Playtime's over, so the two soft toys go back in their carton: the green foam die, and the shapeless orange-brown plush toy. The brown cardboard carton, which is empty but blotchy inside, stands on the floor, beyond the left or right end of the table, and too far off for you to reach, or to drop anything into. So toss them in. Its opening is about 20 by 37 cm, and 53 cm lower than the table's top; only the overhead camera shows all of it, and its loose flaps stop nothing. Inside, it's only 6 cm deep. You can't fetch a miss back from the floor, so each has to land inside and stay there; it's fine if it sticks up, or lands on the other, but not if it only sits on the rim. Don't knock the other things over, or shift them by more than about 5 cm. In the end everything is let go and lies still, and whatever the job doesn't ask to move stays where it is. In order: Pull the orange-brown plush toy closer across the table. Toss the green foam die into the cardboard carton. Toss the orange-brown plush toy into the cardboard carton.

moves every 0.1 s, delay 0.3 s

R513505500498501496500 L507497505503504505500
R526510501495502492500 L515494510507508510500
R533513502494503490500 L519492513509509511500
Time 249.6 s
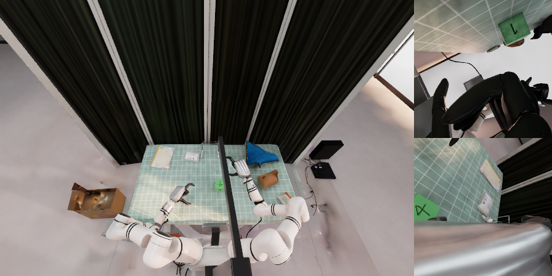C551 R540748384420550533480426564106e618718306 L480782350596526492519460590104e404721294

R531513501494503491500 L518496513508509511500
R531513500494503491500 L519498513507509511500
R531513500494503490500 L519497514508509512500
R531513500494503490500 L519497514508509511500
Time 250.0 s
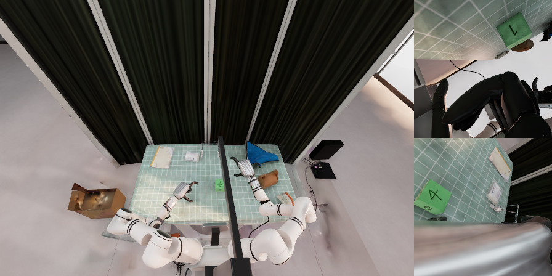C551 R550752385427560532474432569106e621711303 L485781354591540485533455583104e405718299

R531514501494503491500 L519498514508509511500
R532514501494503491500 L519499514508509512500
R533513501494503490500 L519499513508509512500
R533513501494503490500 L519498514509509512500
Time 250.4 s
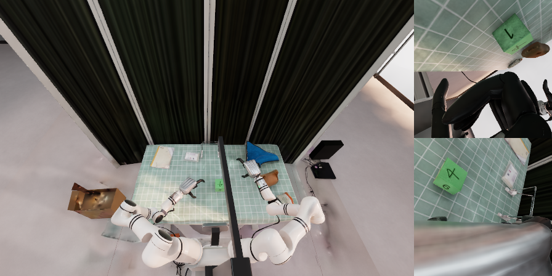C551 R562757385437572530469442575106e625703301 L493780359580556479551454572104e409714307

R532513501494503490500 L518499514508509511500
R531513501494503490500 L519498514508509511500
R532512501494503490500 L519499514509509512500
R532512501494503491500 L520498514508509512500
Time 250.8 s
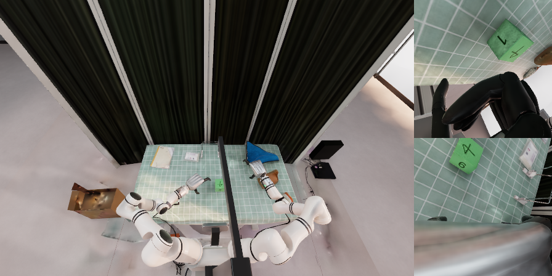C551 R575762386449582526465453581106e626696299 L501780364566572477568457559104e415709314

R532512501494503491500 L519499514508509512500
R532513501494502490500 L519498514508509511500
R532512501494502490500 L519499513508509512500
R531512501494503490500 L520499513509509512500
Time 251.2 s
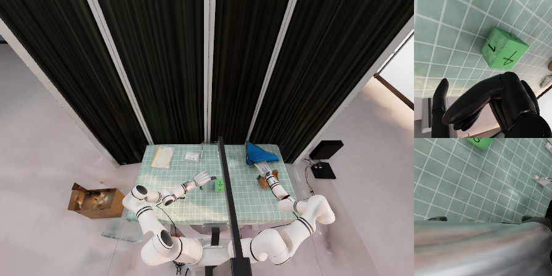C551 R588767386462590520463465586106e626690298 L508780369549584478582464544104e422704321

R531512501494503490500 L520499513509509511500
R531513501494503490500 L519501513508509511500
R532513501494503490500 L520503512508509512500
R528512501495502492500 L518506511508509512500
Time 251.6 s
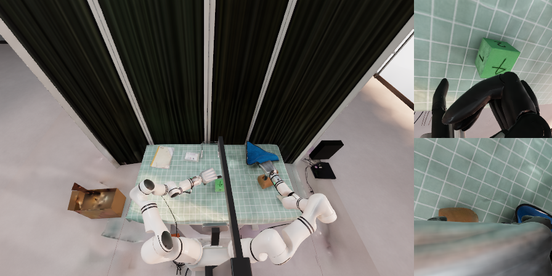C551 R601772387476596513462478590106e625687298 L516780375531594484592474530104e431699326

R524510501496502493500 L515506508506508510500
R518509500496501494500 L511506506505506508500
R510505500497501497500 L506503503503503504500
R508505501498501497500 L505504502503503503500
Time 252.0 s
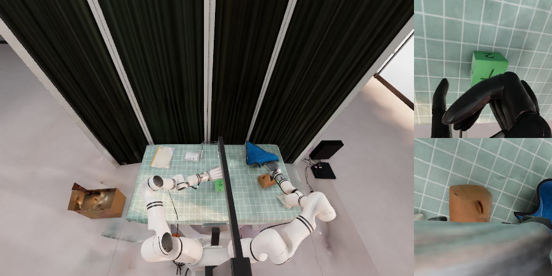C551 R613777387489599507463489592106e624686300 L523781380515599491598487516104e441696330

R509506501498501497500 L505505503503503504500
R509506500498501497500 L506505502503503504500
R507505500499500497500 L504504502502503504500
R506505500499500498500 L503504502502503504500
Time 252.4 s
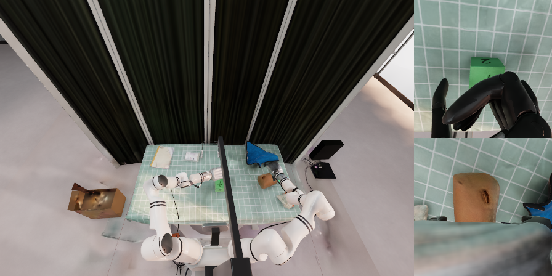C551 R618780388494600503464495593106e623686301 L526783382508600496599493511104e445695331

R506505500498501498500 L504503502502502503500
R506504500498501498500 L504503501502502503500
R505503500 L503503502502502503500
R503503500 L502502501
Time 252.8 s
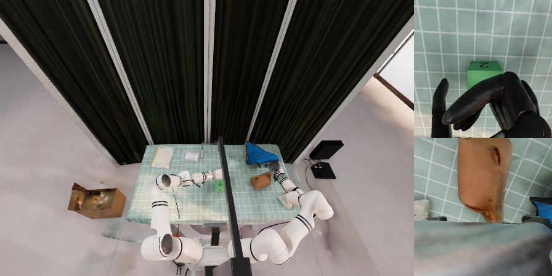C551 R621782388498600501465498594106e623687302 L527784383503600498600498507104e449695332

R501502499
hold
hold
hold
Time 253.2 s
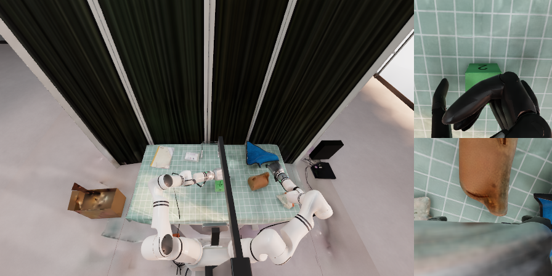C551 R622783388499600500465499594106e623687302 L528785383500600500600500505104e451695332

R488502497500501499500 L501506494
R475504494500502499500 L501511489
R464505493499504502500 L502514484
R466504494500504502500 L501513485
R470511494500504502500 L501514487498500498500
R474517495500503501500 L501516490
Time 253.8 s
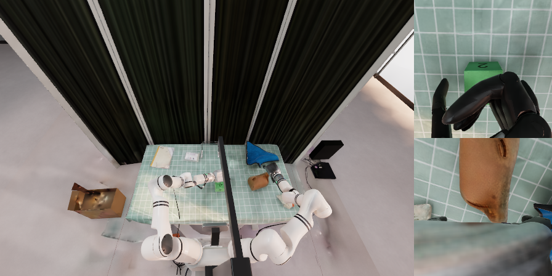C551 R617784386502600500466501594106e621687304 L528788381499600502600501504104e450697332

R484526496 L500518495
R493530498 L500520497
R500525499 L500518499
R499518500 L500516498
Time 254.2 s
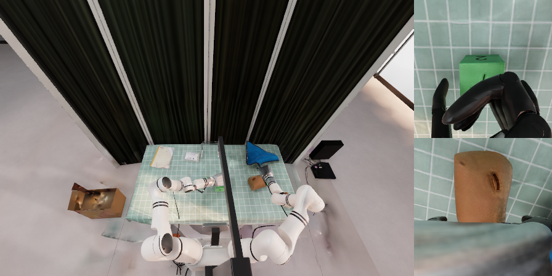C551 R605789384501600500470500595106e617689309 L529794376500600501600500504104e449703331

R500510501 L499511499
R500507500 L499508499
R500503500500501500460 L499504500500500500460
R500502499499501500460 L499502500499500500460
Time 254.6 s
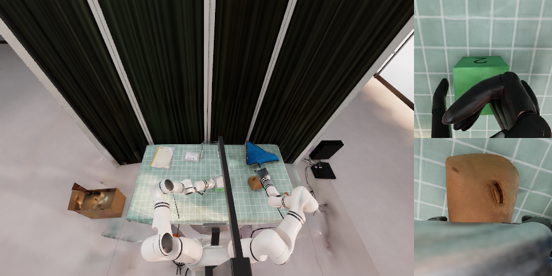C551 R604798384501600500470500595106e617697311 L529800376500600500600500504104e450708331

R499501499499500500460 L498502499499499501460
R499501499500500500460 L499502499500500501460
R499501499500500500460 L499501499499500500460
L498501500500500500460
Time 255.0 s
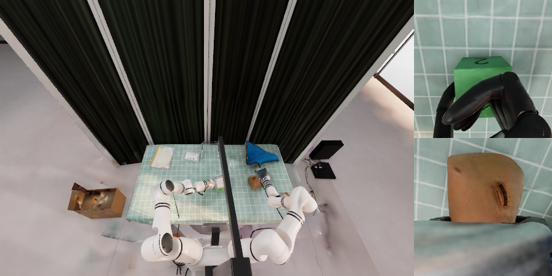C551 R605799384501600500471500596086e616699311 L529801376501600500600499504062e451709331

L499501500500500500460
R499483499 L499479500
R499466500 L499456500
R502455504 L502440504
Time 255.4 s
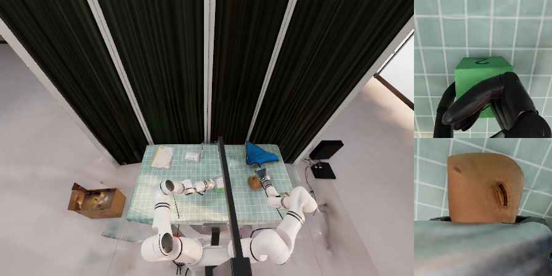C551 R605799384501600500471500596086e616697311 L529801376500600500600500504060e450708331

R501454503 L502438506
R500473502 L501462504
R500490503 L501484504
L500498501
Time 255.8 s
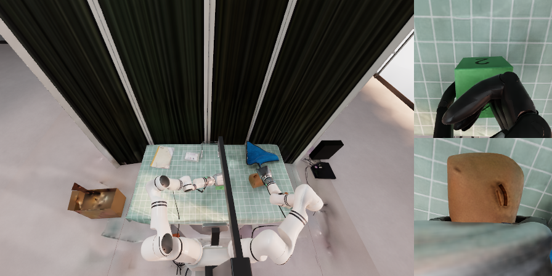C551 R604787383501600499471501596086e617688310 L529786375500600499600500504060e447697331

L501497501
R500498501 L501497501
R500498501 L501497501
R500498502 L502498501
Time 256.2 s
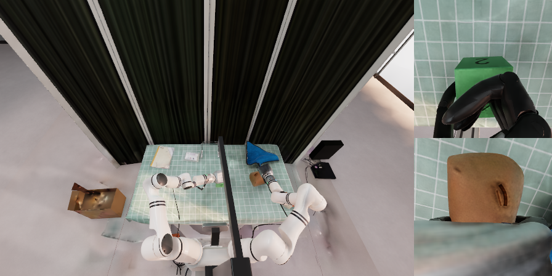C551 R604782383501600499471501596086e616682309 L529780375500600499600500504060e445691331

L501498501
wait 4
L500498503500499499490e499500500
L496491513500495495490e494501499
L489481527501489490490e486503497
L477471543502483486490e478504495
L463462556503479482490e473505493
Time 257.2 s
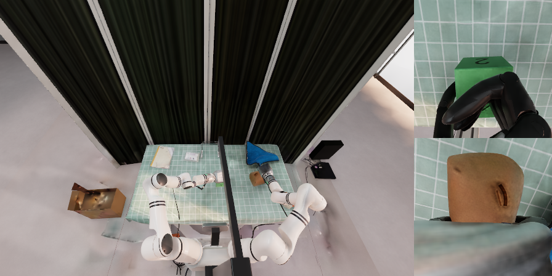C551 R604782384501600500471501596086e616682309 L529778377502600500600498505060e444691331

L445453567506474479490e468506490
L422446573510470477490e465507487
L397441573512466477490e463507483
L369437567516463478490e461506479
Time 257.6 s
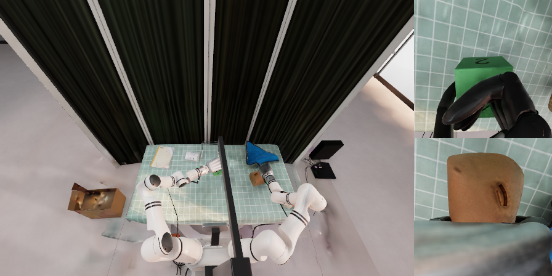C551 R604782384501600500471501596086e616682309 L518765395523597507593476528060e436692328

L414462536510477487490e477503486
L400462525511475489490e477503484
L358446518518466487490e470504476
L383460513513473491490e477502481
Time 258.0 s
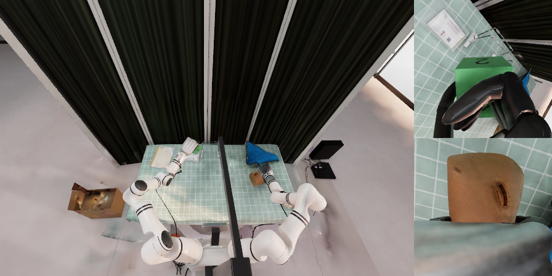C551 R604782384501600500471501596086e616682309 L477742421540583539561444556060e422695321

L382461493514473494490e479501480
L350449470520465493490e475502473
L377462474515471496490e480501478
L389463457514473499490e483500478
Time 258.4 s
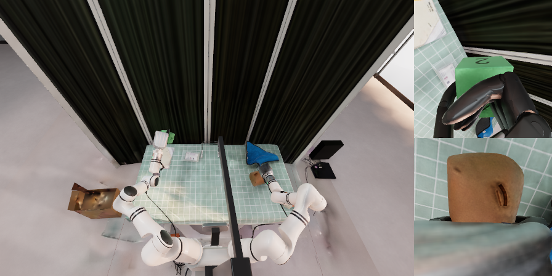C551 R604782384501600500471501596086e616682309 L433725427531567567530426560060e413695314

L371454429519467499490e480499472
L395465440514472500490e485498478
L417468433512475503490e488498479
L410461410515471504490e486498474
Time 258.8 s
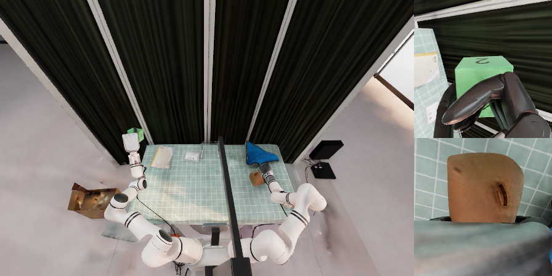C551 R604782384501600500471500596086e616682309 L382707412500547588502412547060e405696305

L428470427511477503490e490497480
L450474433510481504490e493497484
L450472420511477505490e492498481
L448469407512474506490e492497478
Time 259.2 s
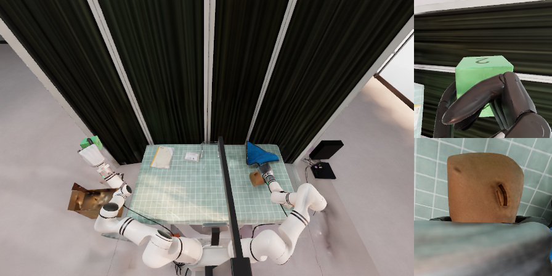C551 R604782384501600500471500596086e616682309 L343692380463527589491404526060e399695295

L470478433508483505490e495497484
L484488460504490503490e497498491
L493495483501495502490e499500496
L497499495
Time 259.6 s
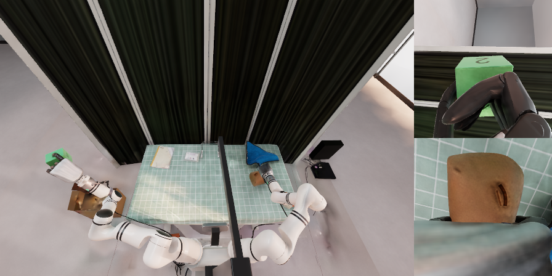C551 R604782384501600500471500596086e616682309 L326681350437512577493401509060e397694289

L499501498
L499502499
L499502499
L499502499
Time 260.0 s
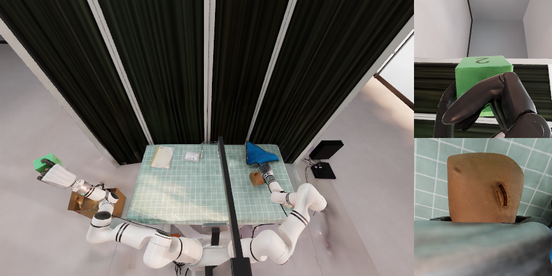C551 R604782384501600500471500596086e616682309 L323678343432508573495400506060e396694287

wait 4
L482487511496500496490
L464474523492500492490
L458463527491500491490
L459464528491501491490
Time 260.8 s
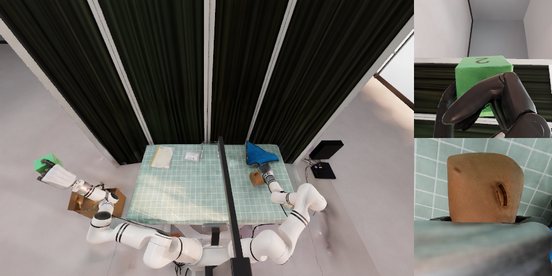C551 R604782384501600500471500596086e616682309 L321678344432511572493401508060e396693287

L459465528491501491540
L459466528491500491540
L477481517495500494533
L495500509497501497511
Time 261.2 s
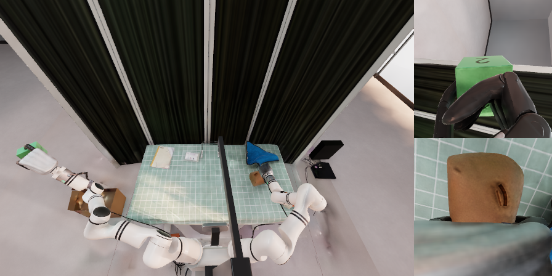C551 R604782384501600500471500596086e616682309 L304666354434529569481404521061e398686289

L501505505499501499506
L501500502
hold
L501500502
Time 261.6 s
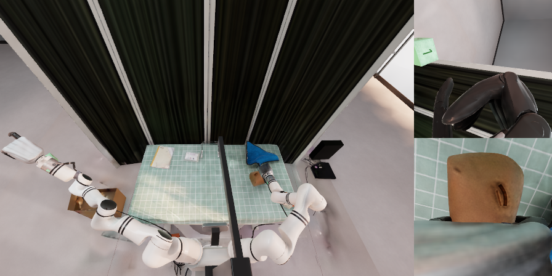C551 R604782384501600500471500596086e616682309 L296659359436537567474407527093e401687296

L501500502
hold
hold
hold
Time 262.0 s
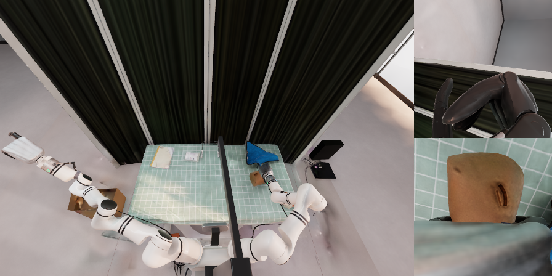C551 R604782384501600500471500596086e616682309 L296659360436537567474407527093e401687296

hold
R488493498500493500490 L508502512497503501508
R475486496500487500490 L515504524495505502508
R468487494500484500490 L518505529494506502506
R467492493499484500490 L519505529495507503500
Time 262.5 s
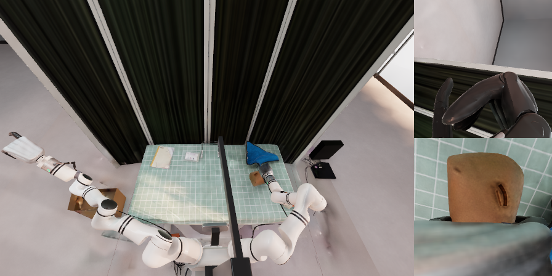C551 R604781384501600500470500595086e616682308 L296659361437538568475407528095e401687297

R466497493499485500490 L520506528495507503500
R466498494500485500490 L520507527495506503500
R465500493500485501490 L521507527495506502500
R465502493499485500490 L521507527495506502500
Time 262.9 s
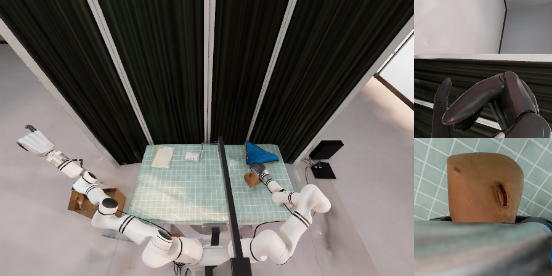C551 R591777382501600500450500587086e617678306 L304662372442541570481409537098e402686298

R466502493499484500490 L522507526495507503500
R466500494500484500490 L522507525495507503500
R467501494500484499490 L522510525494507502500
R466501494500485500490 L523509525495507502500
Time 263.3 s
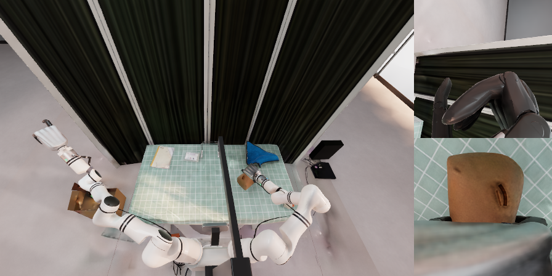C551 R577776379500600500433500574086e617679306 L312665383447544572487411545098e403686300

R466501495501485499490 L524509523495506503500
R466501494500484499490 L525509523495506503500
R465502494500484500490 L525510523495507502500
R467504495501484499490 L525509521495507503500
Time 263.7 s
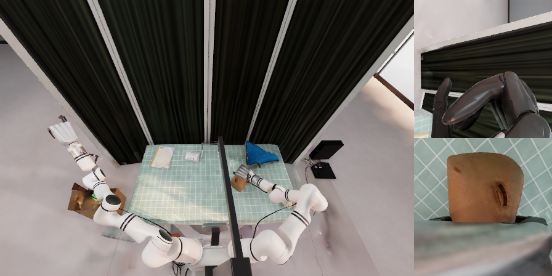C551 R564776377500600500419500558086e616681308 L321668393452548574495415552098e404685301

R467508494500484499490 L526510520495507503500
R468509494501484499490 L526510520496507502500
R470515494501484499490 L526509519496507503500
R471519494500484500490 L527511519495507503500
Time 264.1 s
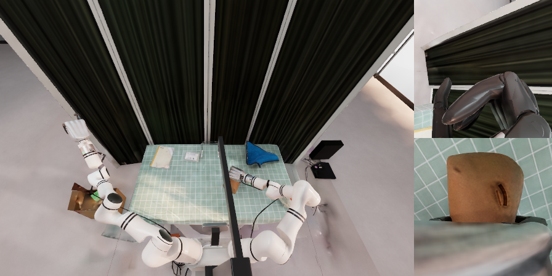C551 R550777375499600499408500540086e611682314 L331673403458552574504419559098e405685302

R475524494500484500490 L528514519495507502500
R477526494500484500490 L528513518495507502500
R483530495500489499490 L528512516495507502500
R487532496500494499490 L529513515495508503500
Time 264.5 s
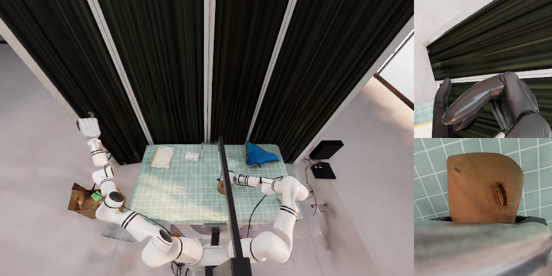C551 R537783373499600500402499519086e603688321 L342677411464556575512423563098e406684304

R494527496 L529511514496508503500
R499520497 L528512514496507503500
R501512499 L530515514495507502500
R500508498 L530515512495507502500
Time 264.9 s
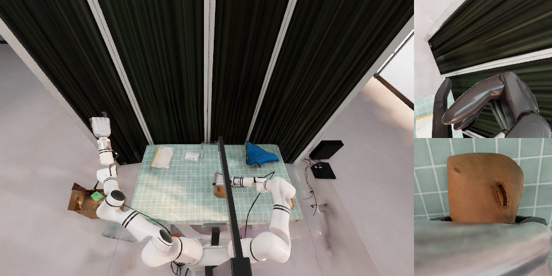C551 R531794372500600500400500506086e596698326 L354683417470560574522429566098e407683305

R500504498500500500523 L530514511495508502500
R500503498500500500523 L529512510496508502500
R500502498499500500518 L529513509496507503500
R500502498499500500506 L530515509496507503500
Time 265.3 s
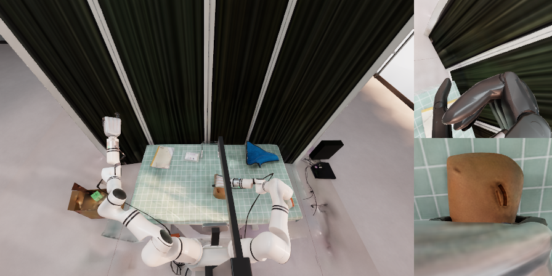C551 R531798372500600500400500505086e595702326 L366689423476564573531434569098e408683307

R501487499 L527515507496507502500
R501472499 L524513505496506501500
R500466501 L520511504497505502500
R506468501 L520509504497505502500
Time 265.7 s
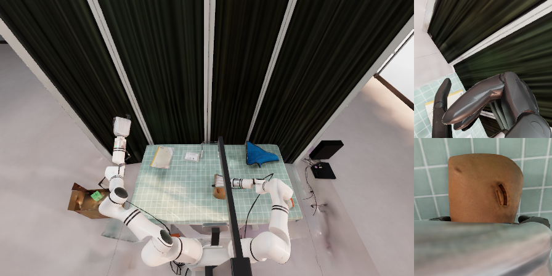C551 R531798372500600500400500505097e595701326 L377695427481568571540439569098e409682308

R514468500 L521511503497505502500
R516471500 L521511503497505502500
R520477499 L524512503496506502500
R525480499 L528515503495507502500
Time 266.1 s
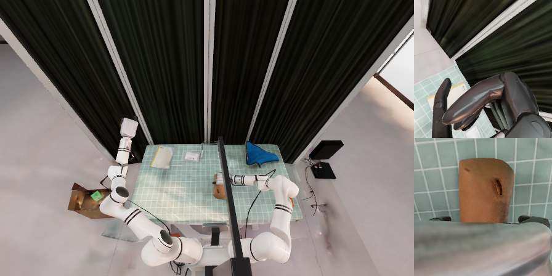C551 R533785372500600500400500506097e597690324 L386700429484571569547444568098e410682309

R529481500 L531517501495508502500
R529481501 L530516500496508502500
R528482500 L530516499496508502500
R528482500 L530517499495508502500
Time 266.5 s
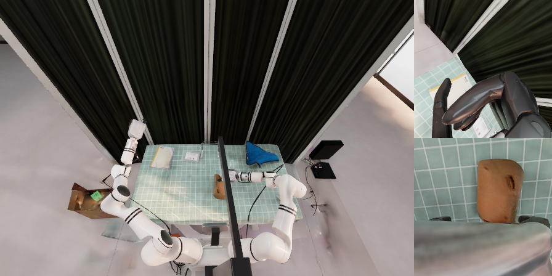C551 R541775372500600500400500505097e600682321 L396706430489575565554449567098e411681310

R527482500 L530518498495508502500
R527482501 L530517497495508502500
R525483500 L528517496495507502500
R522486500 L524514496496506502500
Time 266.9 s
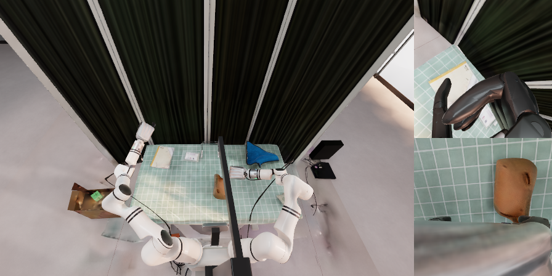C551 R552767372500600500400500505097e603677317 L408712430494579561563456564098e412681311

R518489499 L518510496497505502500
R510495499 L509504498
R508496499 L508503498499502500500
R509495499 L509504498499502500500
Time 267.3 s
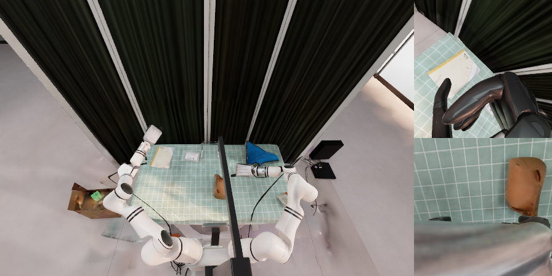C551 R561760373500600500400500505097e605674315 L419719428497583556570461560099e414680312

R510495500 L509505497499503501500
R508496500 L507504498
R507497499 L507504498499502501500
R507497499 L508504498
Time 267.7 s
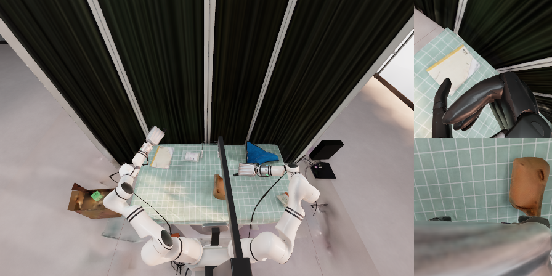C551 R564757373500600500400500505097e606674314 L423721427498584555572463558099e414680312

R507497499 L507504498499502500500
R507497500 L506503499
R505499499 L503501500
R502501499
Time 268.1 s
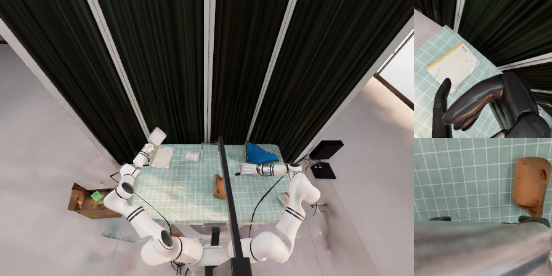C551 R567756373500600500400500505097e607674313 L425723426499584554574465557099e414680313

hold
hold
hold
hold
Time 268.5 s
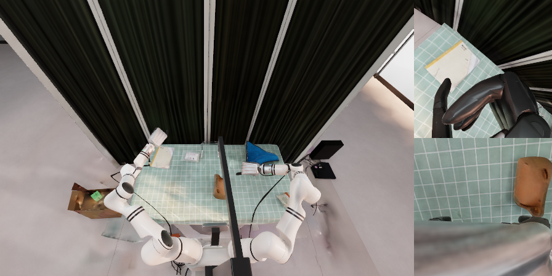C551 R568755373500600500400500505097e607674313 L426724426499585553575465557099e415680313

L517509500497504500500e504501504
L564533499491512499500e516507516
L622564490484522501500e532514529
L592549489488517501500e524511521
L609557472486521503500e534513524
L642576446481529507500e554516529
L615559450486525505500e542513521
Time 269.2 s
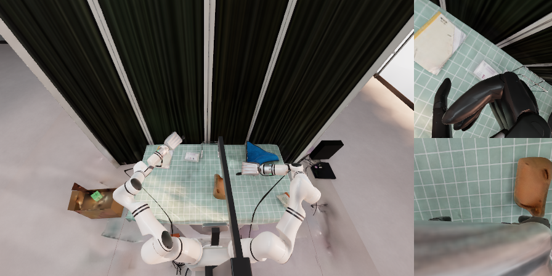C551 R568755373500600500400500505097e607674313 L456738425509591541584471546099e423683320

L595557438487523508500e543512515
L595565421486526513500e554512513
L576547433490522508500e541510509
L543536447494515508500e530508504
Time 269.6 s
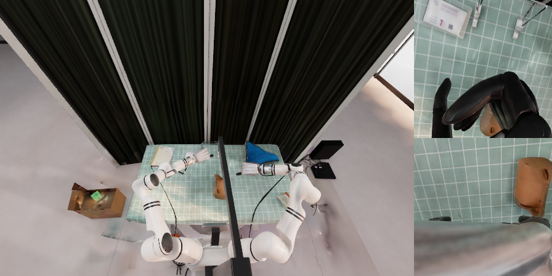C551 R568755373500600500400500505097e607674313 L501762408512598517597484521099e439688329

L527528463496510508500e524504502
L522517470497508504500e516504501
L502505495
L497501502
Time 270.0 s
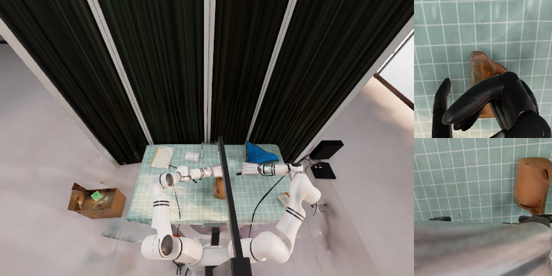C551 R568755373500600500400500505097e607674313 L528780383502600502600498495099e453691332

L498500502
L498500502
L498500502
hold
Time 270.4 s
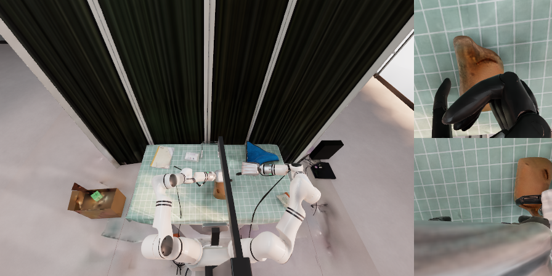C551 R568755373500600500400500505097e607674313 L532783378500600500600500491099e456692332

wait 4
L499507493
L498514485
L499519481
L500520482
L500522488
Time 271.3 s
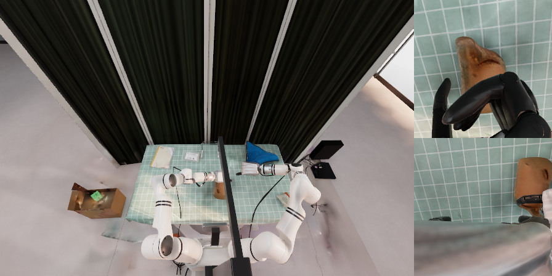C551 R568755373500600500400500505097e607674313 L531784378499600502600501491099e456693332

L501525492
L502521496
L501518496
L501512498
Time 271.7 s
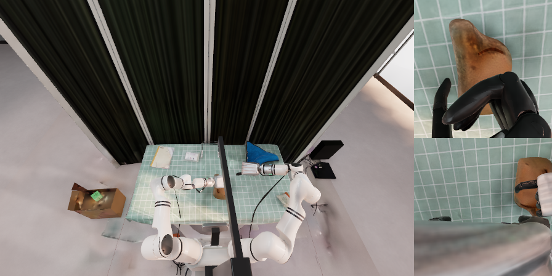C551 R568755373500600500400500505097e607674313 L530792373499600501600501491099e453698332

L501508498
L501504498499501499460
L501502498499501499460
L500502498500500500460
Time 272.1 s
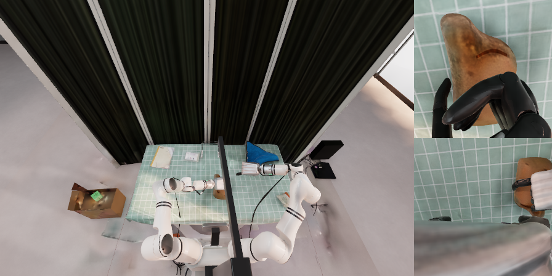C551 R568755373500600500400500505097e607674313 L530798372500600501600500492099e454704332

L500502498500500500460
L500501498499500500460
L500478499
L500456499
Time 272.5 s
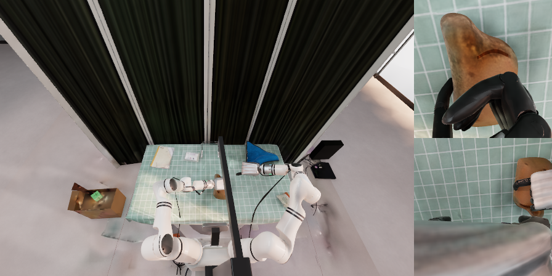C551 R568755373500600500400500505097e607674313 L530799372500600501600500491087e454704332

L502440505
L502439506
L501463504
L502485504
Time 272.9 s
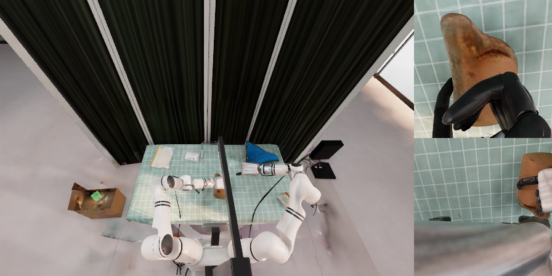C551 R568755373500600500400500505097e607674313 L530789370500600499600500490087e453696332

hold
L501498500
L501498500
L501498500
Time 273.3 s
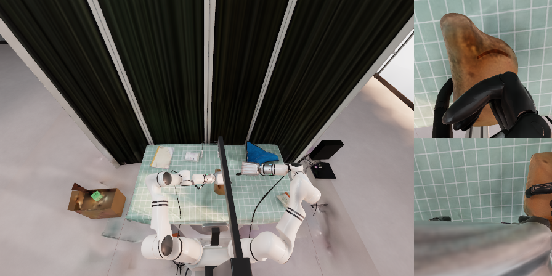C551 R568755373500600500400500505097e607674313 L530777372500600500600500491087e451685331

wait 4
L500496504500498498490e498500500
L498487515500494493490e491502499
L491473531500488486490e480505498
L479458551502481479490e470508496
L460444568505475474490e462510493
L433432581508469471490e456511489
L399423588512463470490e452511483
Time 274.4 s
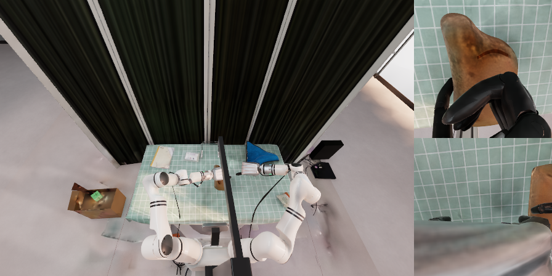C551 R568755373500600500400500505097e607674313 L528769380514599501599486502087e446686330

L428453553508476482490e470507488
L405452546511473483490e470507485
L354433547519462479490e460510476
L379450535514470485490e470506481
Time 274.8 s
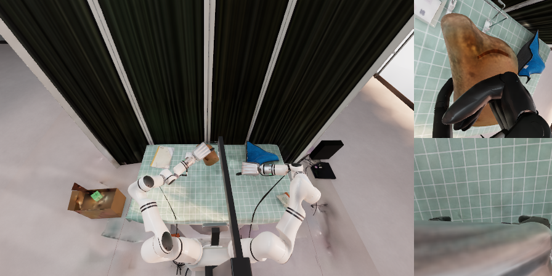C551 R568755373500600500400500505097e607674313 L500743410544586526578449536087e429690325

L367453512515469488490e471505478
L320440488522457487490e465507468
L353456487516465491490e473504475
L364460460516467495490e477502474
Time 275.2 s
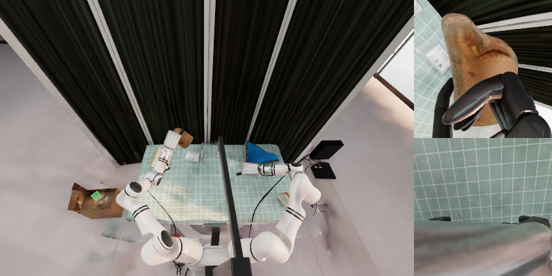C551 R568755373500600500400500505097e607674313 L454721425543566561545425549087e417693318

L337452426520458497490e474503466
L369465437515466498490e480501473
L397468424514470500490e484500475
L390464396516463501490e483499469
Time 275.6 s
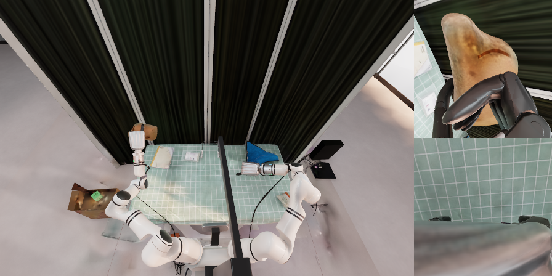C551 R568755373500600500400500505097e607674313 L391702413508542590511410541086e407694308

L414473416512471501490e487498476
L443477424509477503490e491498480
L444478412510474503490e491498477
L446477404510473504490e491498477
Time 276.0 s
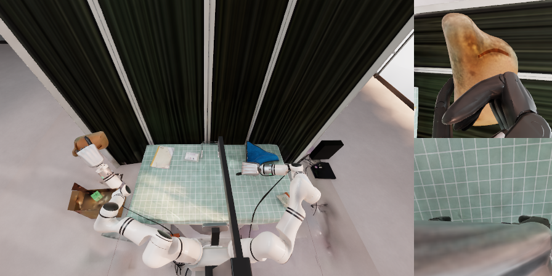C551 R568755373500600500400500505098e607674313 L343688378461522590494403522086e399695295

L474486445505485503490e495498486
L491494479502494501490e498499495
L498498495
L499500498
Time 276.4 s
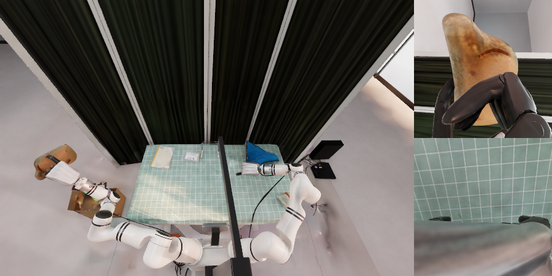C551 R568755373500600500400500505098e607674313 L324680346434510574494400508086e396694288

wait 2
L482487510496500496490
L464474521492500492490
L458463527491500492490
L459464528490500492490
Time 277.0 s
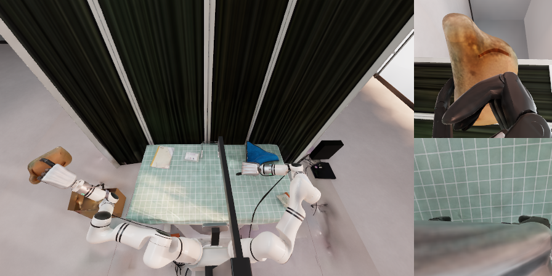C551 R568755373500600500400500505098e607674313 L321678344432511572493401508086e396692287

L459467528490501491524
L458467528490501491524
L476482516494500494519
L494500508497500497506
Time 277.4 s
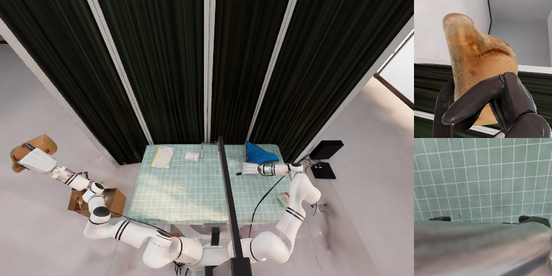C551 R568755373500600500400500505098e607674313 L304666354434529570481404521086e398685290

L500506505
L500502501
hold
hold
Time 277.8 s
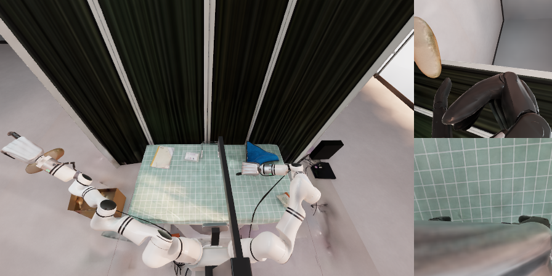C551 R568755373500600500400500505098e607674313 L296659359436537568474407527098e401686296

hold
hold
hold
hold
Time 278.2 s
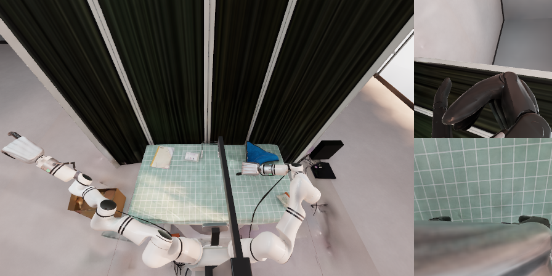C551 R568755373500600500400500505098e607674313 L296659359437537568474407527098e401687296

L508494496
L515487492
L522474484
L526469480
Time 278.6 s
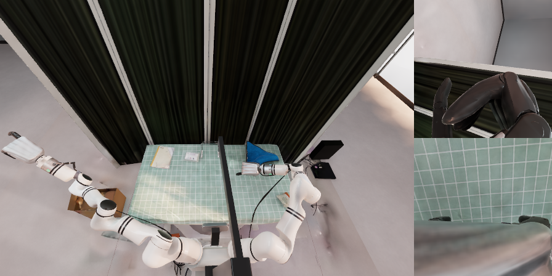C551 R568755373500600500400500505098e607674313 L297659360437538567474408528098e401685295

L533465478
L537462476
L523473484
L507487494
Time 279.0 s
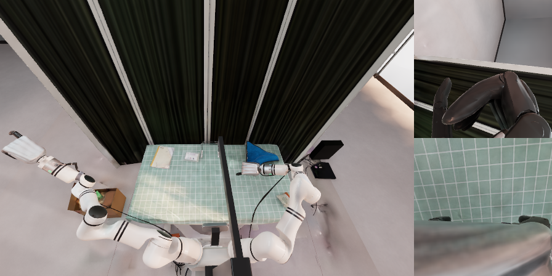C551 R568755373500600500400500505098e607674313 L306652355437539567474408529098e402670285

hold
hold
hold
hold
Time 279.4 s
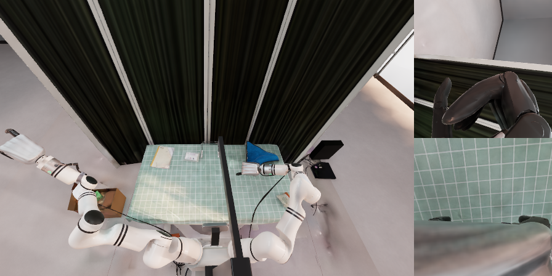C551 R568755373500600500400500505098e607674313 L313644350437538568475407528098e406660278

hold
hold
hold
hold
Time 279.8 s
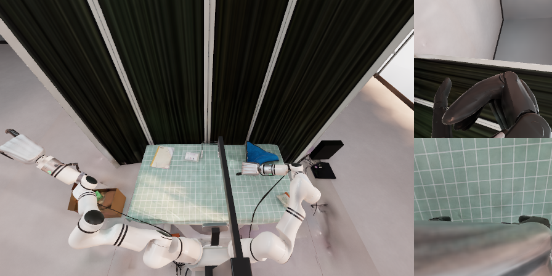C551 R568755373500600500400500505098e607674313 L313644350437538568474407528098e406660278

hold
hold
hold
hold
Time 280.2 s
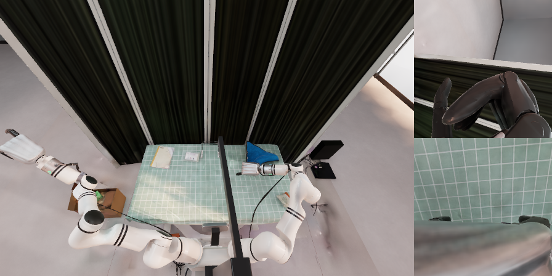C551 R568755373500600500400500505098e607674313 L313644350437538568474407527098e406660278

hold
hold
hold
hold
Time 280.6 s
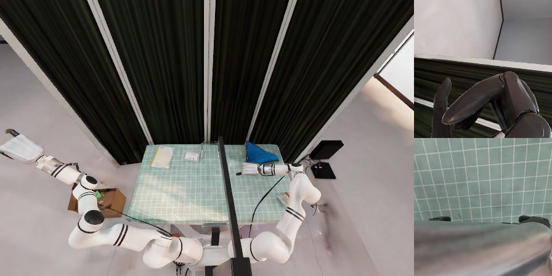C551 R568755373500600500400500505098e607674313 L313644350437538568474407527098e406660278

done
